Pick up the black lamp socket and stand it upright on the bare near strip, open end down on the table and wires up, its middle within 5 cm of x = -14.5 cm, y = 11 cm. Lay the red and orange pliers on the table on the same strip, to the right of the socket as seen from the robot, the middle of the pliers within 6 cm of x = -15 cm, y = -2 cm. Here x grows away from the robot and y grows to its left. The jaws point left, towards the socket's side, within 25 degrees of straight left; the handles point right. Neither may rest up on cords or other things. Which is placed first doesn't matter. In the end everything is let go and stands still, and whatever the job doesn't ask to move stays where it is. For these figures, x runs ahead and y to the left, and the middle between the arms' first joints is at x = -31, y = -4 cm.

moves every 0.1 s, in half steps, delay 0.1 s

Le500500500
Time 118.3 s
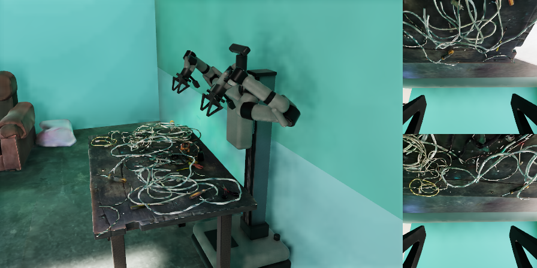C520 R463619752449583476539497408089e525617823 L504618641444582485529502404089e596617627

L499500497502498501500e498500499
L497500490e498502499
L495502483504496499500e496504499
L491502478506492500500e497506497
L491502471506490500500e496508499
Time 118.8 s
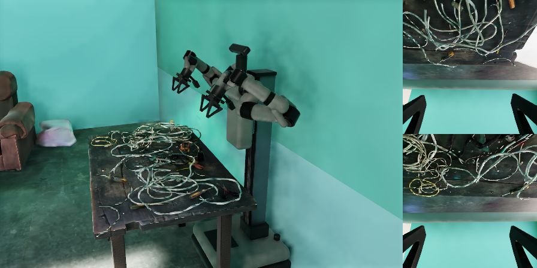C520 R463619752449583476539497408090e525617823 L503619640445583487530504405090e596617627

L491502465508488503500e496510499
L488504462508488503500e494512498
L486506461512488502500e493512495
L484508462513488500500e489512494
L483510460515486501500e489514494
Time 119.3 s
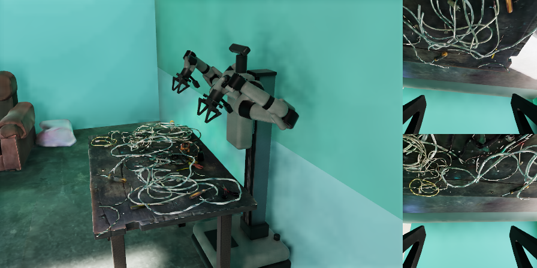C520 R463619752449583476539497408090e525617823 L501623631448585490538513408090e594620626

L482512462515486501500e487516495
L482514462516486502500e487518495
L479518465517488500500e483518494
L476522468519488500500e479520494
L473524473518490498500e477520494
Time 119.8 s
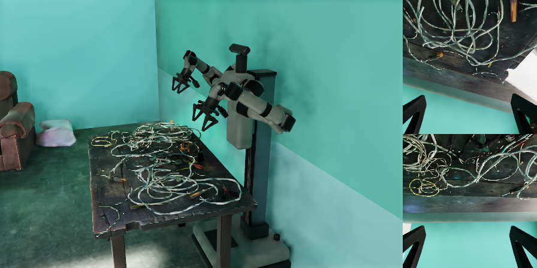C520 R463619752449583476539497408090e525617823 L496630624450587498547525415090e590624624

L471526481520492499500e472520494
L467526486518494498500e470520494
L463528495520496499500e468520495
L460530505518498496500e464518493
L458532515518500496500e462518495
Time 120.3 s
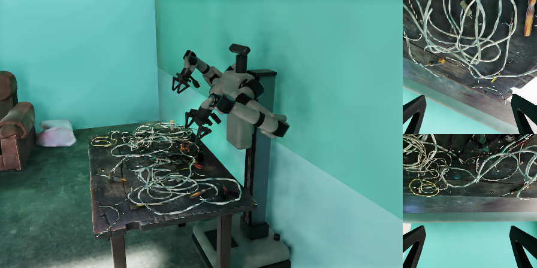C520 R463619752449583476539497408090e525617823 L488639623454588513550538422090e582629623

L454530526517502493500e457516495
L453530536517506493500e453514496
L453528547515508493500e450512497
L452526555513510494500e449510499
L455524567512514491500e447506500
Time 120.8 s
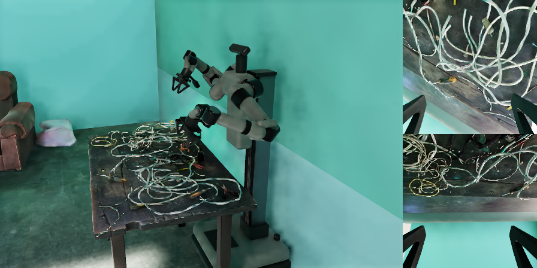C520 R463619752449583476539497408090e525617823 L478649633462588528549545425090e573632622

L458520576510516491500e442502500
L462518582507518492500e442500502
L468518588503522492500e441496504
L473518592502524490500e441492504
L480514597499524491500e440490506
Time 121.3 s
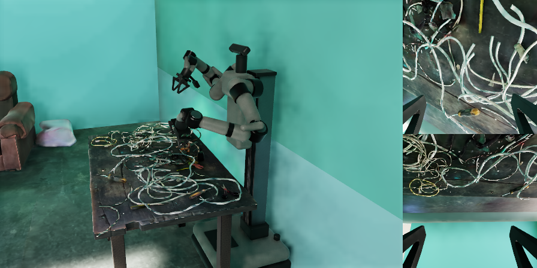C520 R463619752449583476539497408090e525617823 L471656655478589541539546421090e560633623

L487514595495526492500e444486507
L498516595493528491500e443484509
L505516591490528492500e447482511
L514516586488528493500e449480511
L520518580486528493500e453476513
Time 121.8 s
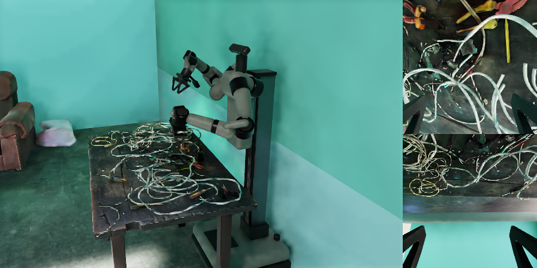C520 R463619752449583476539497408090e525617823 L472663683498592539520539410090e545629625

L525522571484526492500e455476513
L531522562483526494500e457474512
L536524553482526496500e461474514
L537526545480526497500e463472514
L536526536480524497500e465474515
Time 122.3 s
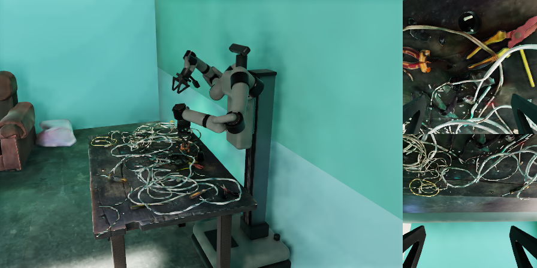C520 R463619752449583476539497408090e525617823 L483670699513596525499525403090e536623628

L537524528482524498500e467474514
L534524519482522498500e472474513
L534524512481520500500e474476512
L530522506481518500500e479478511
L526520503483516500500e481480510
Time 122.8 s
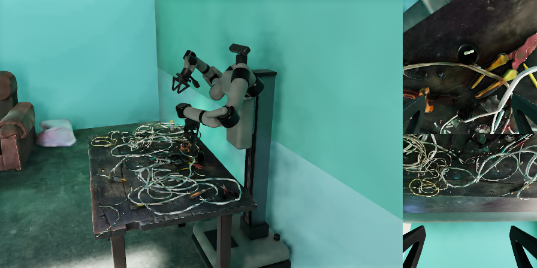C520 R463619752449583476539497408090e525617823 L494677704520598507480511403090e529618631

L522518499485512501500e484482509
L518514496487510502500e489484507
L512510496489508500500e490488505
L508508496493506502500e492492505
L502506494495502502500e495494502
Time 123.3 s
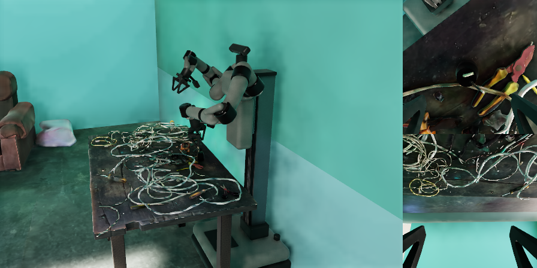C520 R463619752449583476539497408090e525617823 L499680704520598497472503404090e527615633

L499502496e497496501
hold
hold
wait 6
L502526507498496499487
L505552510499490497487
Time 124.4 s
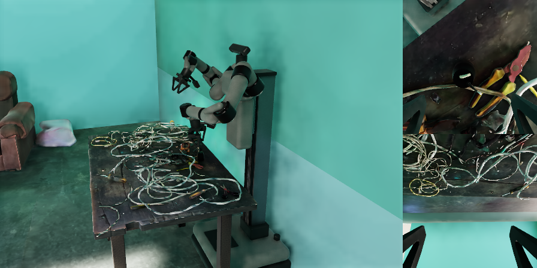C520 R463619752449583476539497408090e525617823 L498681704519598495472500404086e526615633

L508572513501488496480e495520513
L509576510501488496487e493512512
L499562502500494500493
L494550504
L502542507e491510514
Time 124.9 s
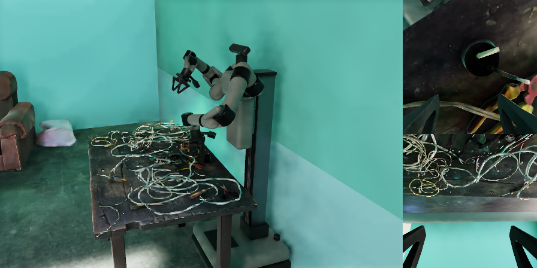C520 R463619752449583476539497408090e525617823 L499697705520598495480499402061e526619636

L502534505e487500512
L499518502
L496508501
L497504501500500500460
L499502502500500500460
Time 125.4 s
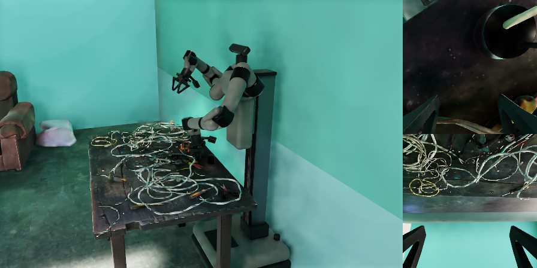C520 R463619752449583476539497408090e525617823 L500703705521598496479501402048e524620637

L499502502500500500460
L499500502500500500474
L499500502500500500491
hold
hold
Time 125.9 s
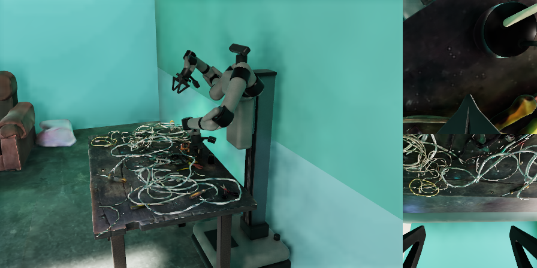C520 R463619752449583476539497408090e525617823 L499703705520598496479500402000e524619637

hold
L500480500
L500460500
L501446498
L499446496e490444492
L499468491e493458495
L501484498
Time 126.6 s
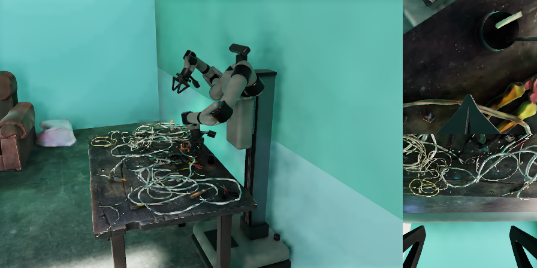C520 R463619752449583476539497408090e525617823 L498693705519598495479499402000e523614636

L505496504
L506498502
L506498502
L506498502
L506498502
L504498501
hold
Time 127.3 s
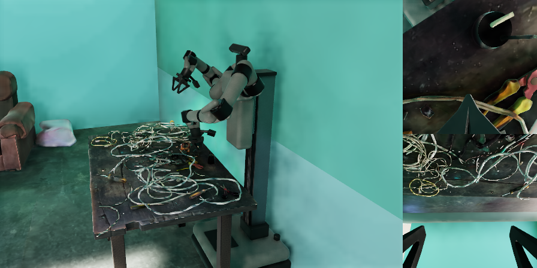C520 R463619752449583476539497408090e525617823 L499693706520598495479500402000e523612636

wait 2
L502478501500486500514
L502456501500470500514
L505452491499462502528
L503458480495460502517
L513466475496460501523e538448471
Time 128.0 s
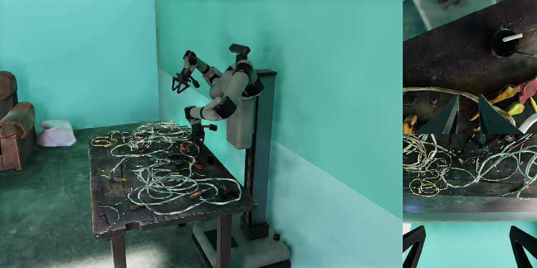C520 R463619752449583476539497408090e525617823 L502685707521598503503502400028e528607631

L522472474497462501515e542448473
L529482472497462501523
L529488472498462499516
L533496474498464499523
L528498476500468500516
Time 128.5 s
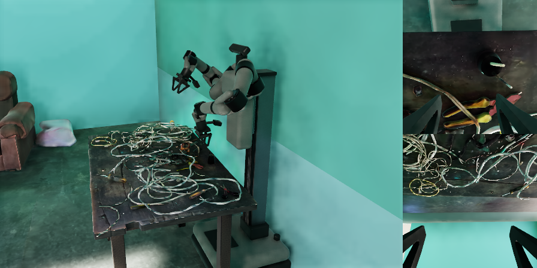C520 R463619752449583476539497408090e525617823 L509680702520598508535501406063e539598625

L523500478499476502509
L513500481497482503507e525468496
L512500485497486501506e515468501
L505498487499490502500
L506498489499490502500
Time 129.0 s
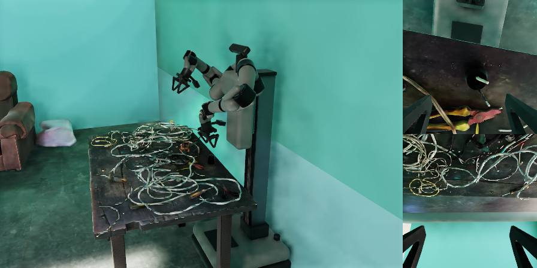C520 R463619752449583476539497408090e525617823 L513680699518598511549501413077e546593623

L512500491498490499500
L509498493497492501500
L506500489499492502500e507472505
L505500493e500470506
L495500492
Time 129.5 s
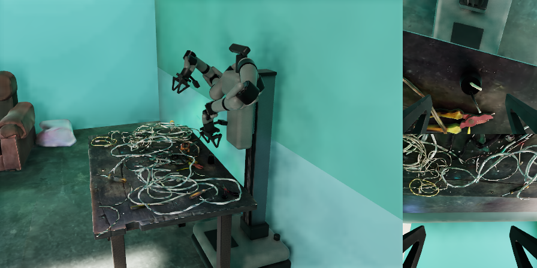C520 R463619752449583476539497408090e525617823 L517679698518597514554502416077e549589622

L491502490
L496504494
L496504494
L498504495
L498502495
hold
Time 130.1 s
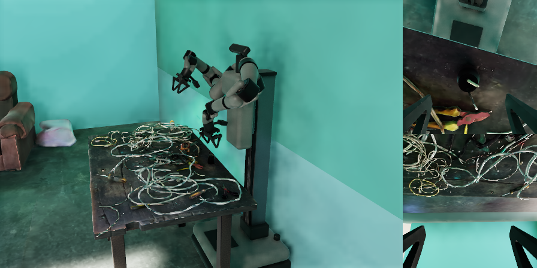C520 R463619752449583476539497408090e525617823 L516679697517598513555501417077e549587623

hold
hold
hold
L496526499497500503493
L490552498495498507493
L492572499494500506488
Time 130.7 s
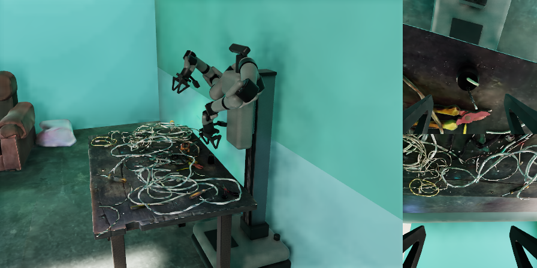C520 R463619752449583476539497408090e525617823 L514684696515598510557500418070e547590623

L497574503496500505493
L501564504
L503556503
L501542504e480524508
L503536503e483520507
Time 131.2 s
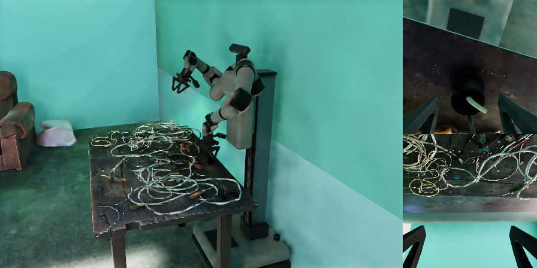C520 R463619752449583476539497408090e525617823 L514699695513599509557500418062e542598625

L502520505
L499512502
L501506503500502500460
L501504503499502502460
L501502503499502502460
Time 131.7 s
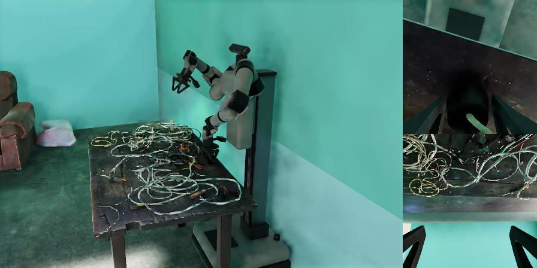C520 R463619752449583476539497408090e525617823 L514702696513599509557500418044e540600625

L501502503500500500462
L501502503500500500462
L502502501500500500462
L501480503
L501460503
L501446503
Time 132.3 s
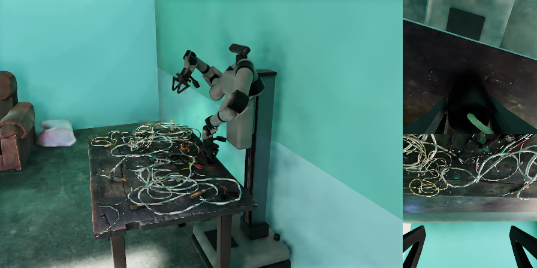C520 R463619752449583476539497408090e525617823 L514701696512599509556501417039e540600625

L502446494
L500466494
L497484497
L501496498
L501496498
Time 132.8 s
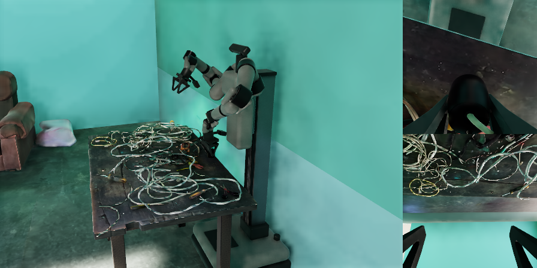C520 R463619752449583476539497408090e525617823 L514693696511599509557501418039e543594625

L501496498
L501496498
L502496501
L501496503
hold
hold
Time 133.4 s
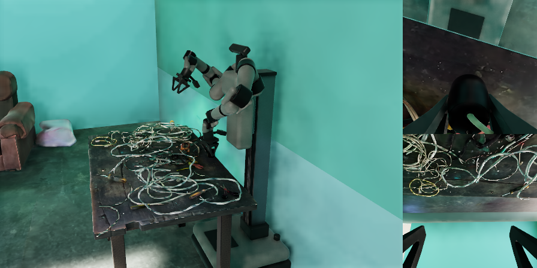C520 R463619752449583476539497408090e525617823 L514693696512599508557500418039e544593624

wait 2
L514496473500498500490
L525492448500494500490
L518494451499494502490
L518498449499492502490
L522498444501494503490
L532500429500490500490
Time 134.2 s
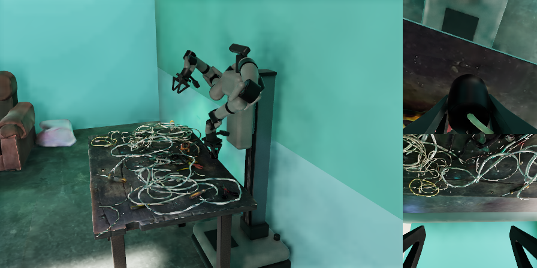C520 R463619752449583476539497408090e525617823 L520691685513599510560500420039e553587623

L523512430499490502490
L520522439499492502490
L518526449497492501490
L511518470
L506522483
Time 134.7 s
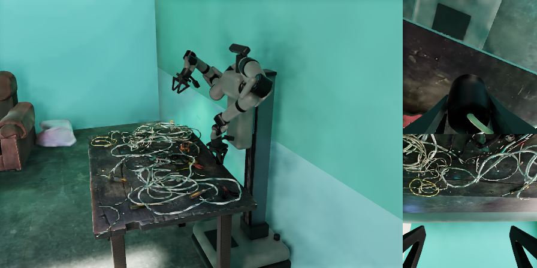C520 R463619752449583476539497408090e525617823 L524693674512599510565500424039e563582622

L506528489
L505532491
L506526496
L503522497
L501516496
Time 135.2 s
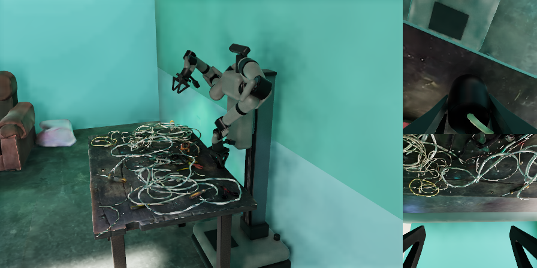C520 R463619752449583476539497408090e525617823 L525698671512599511565500424039e562584622

L501516496
L498516499
L499518497
L499518497
L497514497
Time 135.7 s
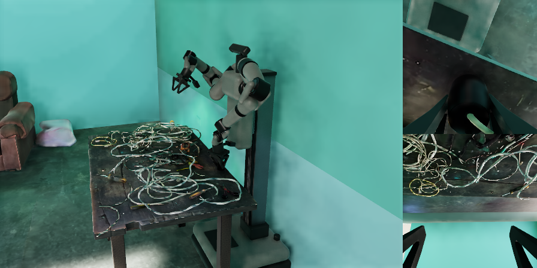C520 R463619752449583476539497408090e525617823 L526701671513599511565500424039e561586622

L499510497499500502531
L497508497499500502531
L497506497499500502528
L497506497499500502508
L497506497
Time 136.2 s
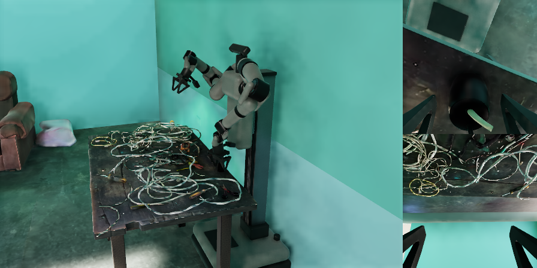C520 R463619752449583476539497408090e525617823 L526701671512599511566500425068e560587622

L499504497
hold
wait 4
L500470500500500500505
L500440500500500500505
L498406499500500500507
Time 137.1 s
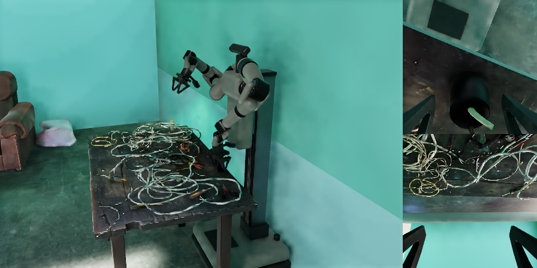C520 R463619752449583476539497408090e525617823 L525697672511599510565501424072e563584622

L499394496
L488394510500492500506
L472400526500488500500
L460438545503486499507
L455476554503482497505
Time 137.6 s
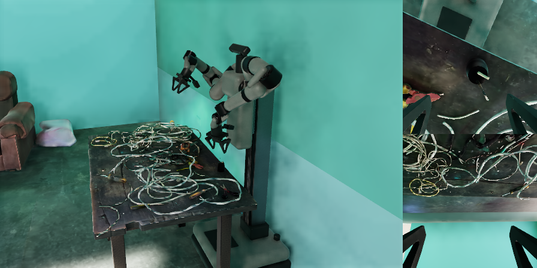C520 R463619752449583476539497408090e525617823 L521675676511599513570501429081e569574625

L462496558502484494500
L464500565504486495500e422514499
L462502569506484496500e416516504
L459504562505484498500
L455506558505482498500
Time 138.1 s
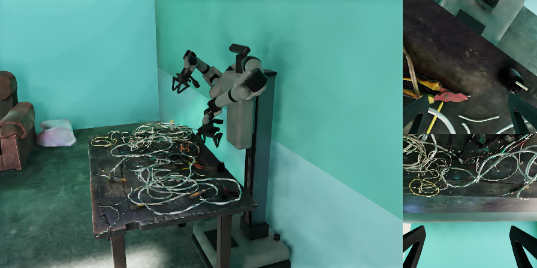C520 R463619752449583476539497408090e525617823 L512676689512598516580500440083e556578625

L458508563508480496500
L460508564508482496500
L458506563506482496500e427534518
L457506565506480496500e428536523
L455504565507480498500
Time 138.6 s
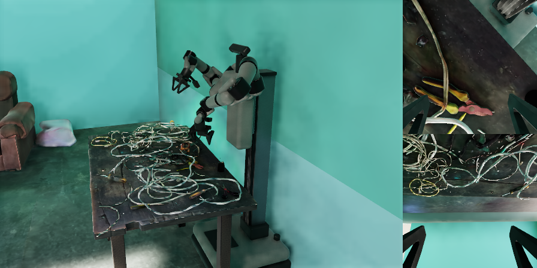C520 R463619752449583476539497408090e525617823 L500678704510597522591500458083e538589627

L459506566509480499500
L460510564508480496500
L460506564508480496500
L461504567507482498500
L461506567507482498500
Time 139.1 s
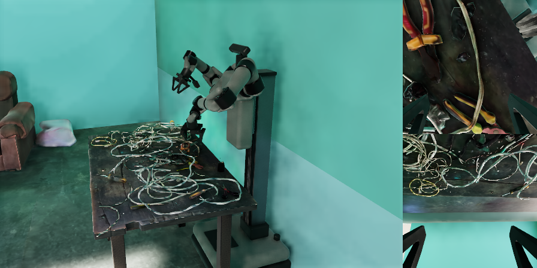C520 R463619752449583476539497408090e525617823 L489681718506596528597501475083e524601634

L460506562507484498500
L465504555508486496500
L472504547505488498500
L477502541505490498500
L483500534505492498500
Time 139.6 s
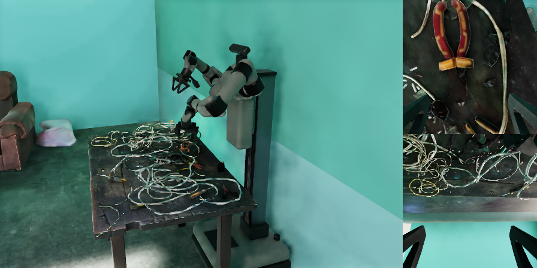C520 R463619752449583476539497408090e525617823 L480683730503595532599501486083e517610642

L489498519503496499500
L492498516503496499500
L490498516
L490498516
L491498514503496499500
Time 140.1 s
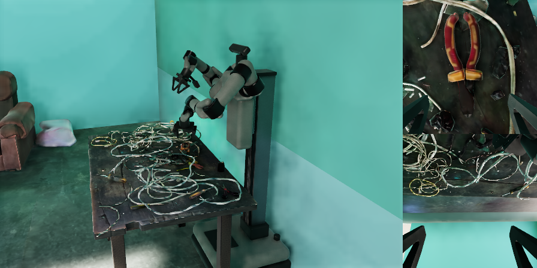C520 R463619752449583476539497408090e525617823 L478683734502594533599501489083e514614646

L491498512
L491498512
L491496512503496499500
L492496510
L495496507
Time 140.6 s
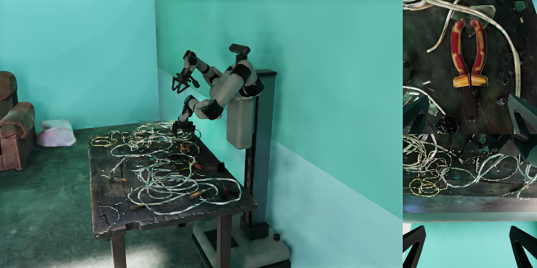C520 R463619752449583476539497408090e525617823 L476683737501594534600502491083e513615648

L499496504
hold
hold
hold
hold
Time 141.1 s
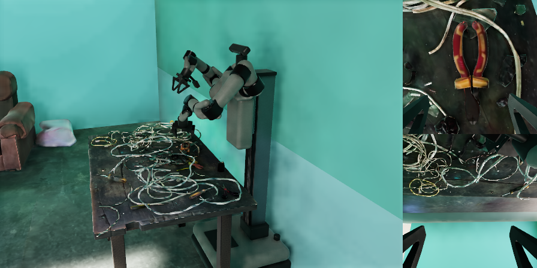C520 R463619752449583476539497408090e525617823 L476683737502594534600501492083e513616648

hold
L503524499
L506548500501498498500
L509568499499496497495
L512568502500498500495
L505558504
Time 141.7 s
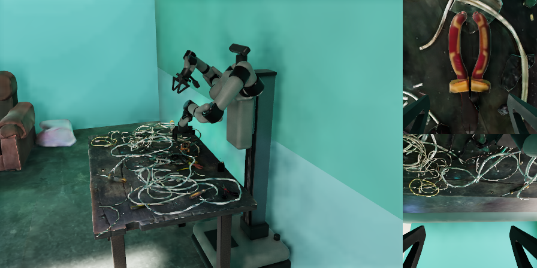C520 R463619752449583476539497408090e525617823 L476694736502594534600499496078e514621649

L503552503
L501540503
L503530503
L502518505
L501512503
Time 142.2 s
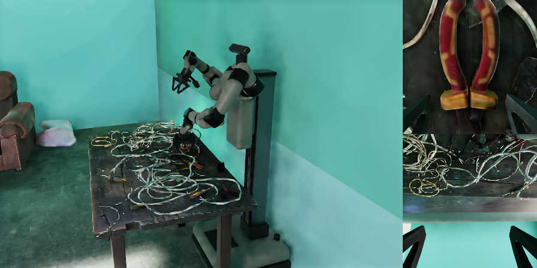C520 R463619752449583476539497408090e525617823 L477702736502594534600499496078e515626651

L501506503499502502460
L502504501499502502460
L502504501499502502460
L502504501499502502460
L502504501499502502460
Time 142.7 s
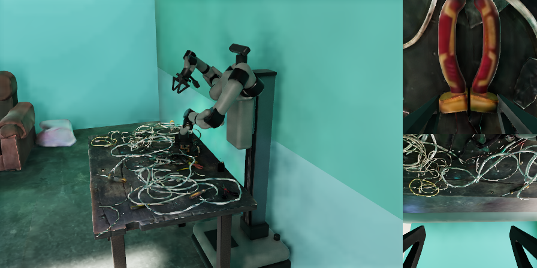C520 R463619752449583476539497408090e525617823 L476703737502594534600500496058e515626651

L502504501499502502460
L504484495
L506466489
L509450488
L505446485
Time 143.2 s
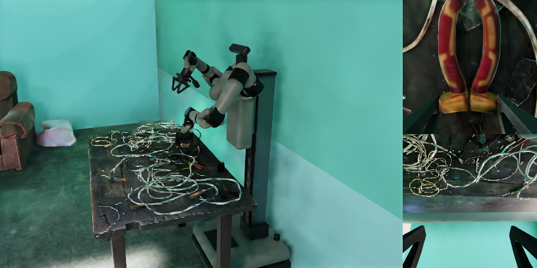C520 R463619752449583476539497408090e525617823 L478698736501594535600501494058e515624650

L500464489
L499482496
L503494499
L504494501
L504494501
L504494501
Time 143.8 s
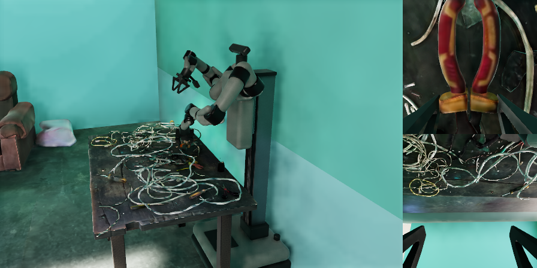C520 R463619752449583476539497408090e525617823 L478695735500594534600501495058e516621647

L502494501
L499496502
hold
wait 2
L509470493501496498490
L516442485500490500490
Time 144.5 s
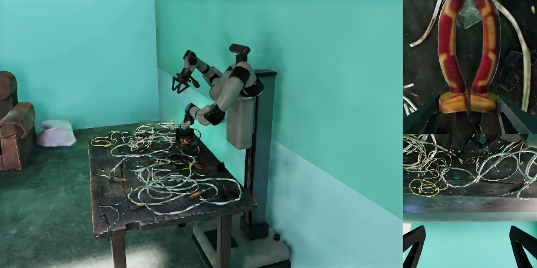C520 R463619752449583476539497408090e525617823 L478693735501594535600500495058e516621646

L531448469499488502490
L542476454499486502490
L553494441496484499490
L555500441498482499490
L557504448500482500490
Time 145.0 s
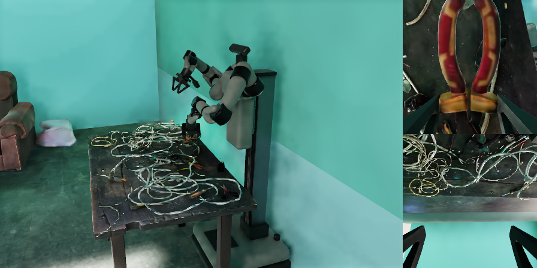C520 R463619752449583476539497408090e525617823 L487683726497594535600501505058e523618638

L560510445499482497490
L541512462497488497490
L543508464498490499490
L548504460499486502490e550476469
L563506448498484499490e563462461
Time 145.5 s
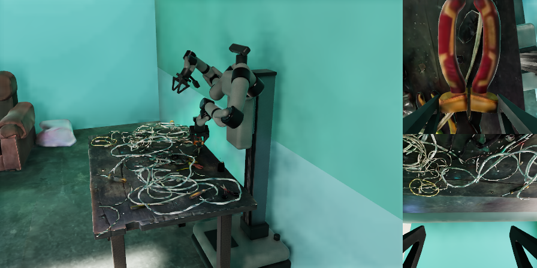C520 R463619752449583476539497408090e525617823 L500683715493594534598501519058e537618628

L540510461499488497490
L530510464499490502490
L541520462499488502490
L554526456498486499490e554452479
L536544464498488499490e529468489
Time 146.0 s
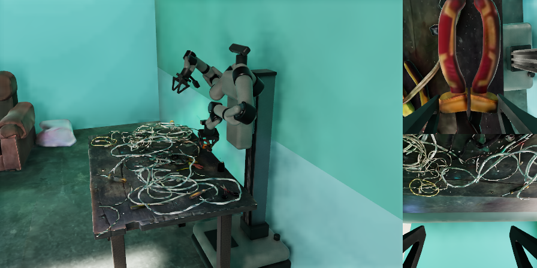C520 R463619752449583476539497408090e525617823 L510686707491594533596499527058e548612623

L513550475497492501490
L503554480496494505490
L512536491
L511530498e490500503
L501528498e483498505
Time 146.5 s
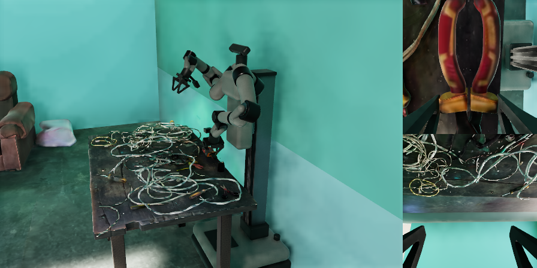C520 R463619752449583476539497408090e525617823 L515695703489594533595499533058e552610622

L498530493
L497522501
L503520503
L504516501
L504516499e488498504
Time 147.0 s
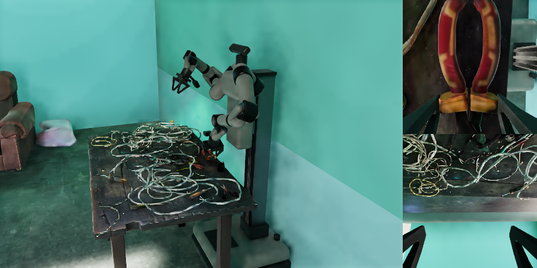C520 R463619752449583476539497408090e525617823 L514699702490594532594499533058e549611623

L502516501e485498505
L500516500
L496514499
L500512500
L502508501500500500521
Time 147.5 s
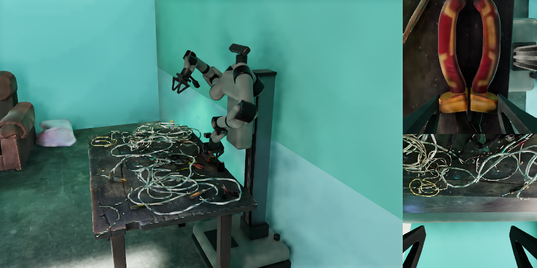C520 R463619752449583476539497408090e525617823 L514702702490594532594500533058e548611623

L502506501500500500521
L500506500499500502520
L503506499
L501506498
L503506499
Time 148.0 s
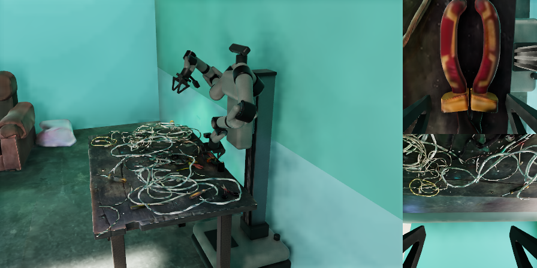C520 R463619752449583476539497408090e525617823 L514702702489594532594500533078e548611623

L503506499
L503504499
hold
hold
hold
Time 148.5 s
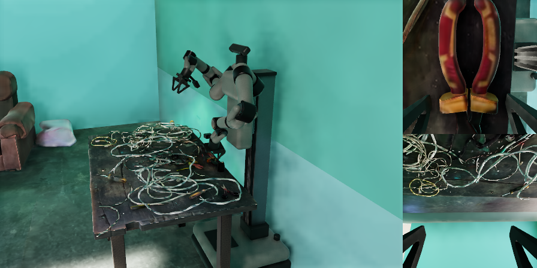C520 R463619752449583476539497408090e525617823 L514703702489594532594500533078e549609623

hold
L503474491
L506448483
L507418475500500500505
L510408465501498498505
L514408467501498498507e547384498
L512416468e550384508
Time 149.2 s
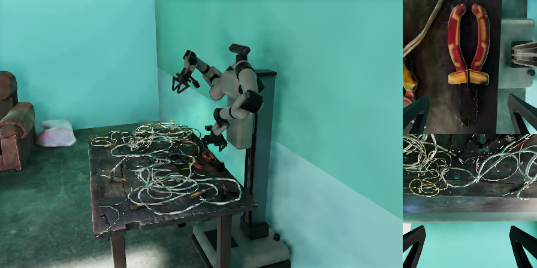C520 R463619752449583476539497408090e525617823 L517686697489594533594500533084e556595621

L503428474498500499506
L502436477
L506464489
L503484497e512476509
L502494501e498488506
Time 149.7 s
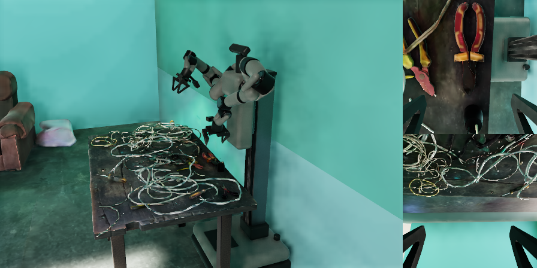C520 R463619752449583476539497408090e525617823 L518675692489594532594500533089e565579623

L499496502
hold
hold
hold
hold
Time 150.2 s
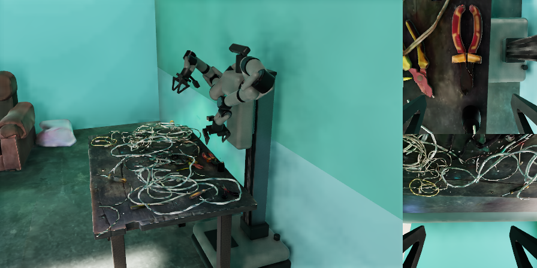C520 R463619752449583476539497408090e525617823 L518674693489594532594499533089e565578624

hold
hold
hold
hold
hold
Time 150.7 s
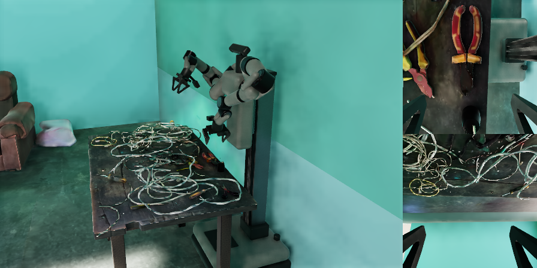C520 R463619752449583476539497408090e525617823 L518674693489594532594499533089e565578624

hold
hold
hold
hold
hold
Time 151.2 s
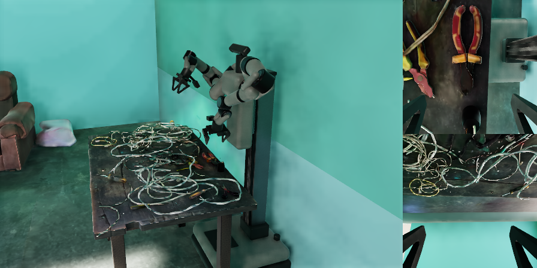C520 R463619752449583476539497408090e525617823 L518674693489594532594499533089e565578624

hold
hold
hold
hold
hold
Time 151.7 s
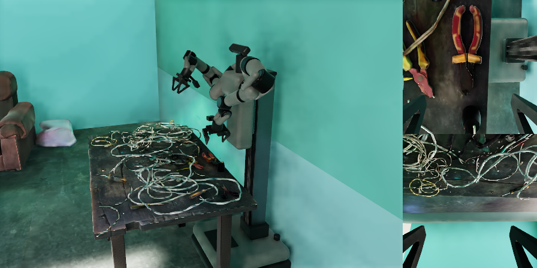C520 R463619752449583476539497408090e525617823 L518674693489594532594499533089e565578624

done
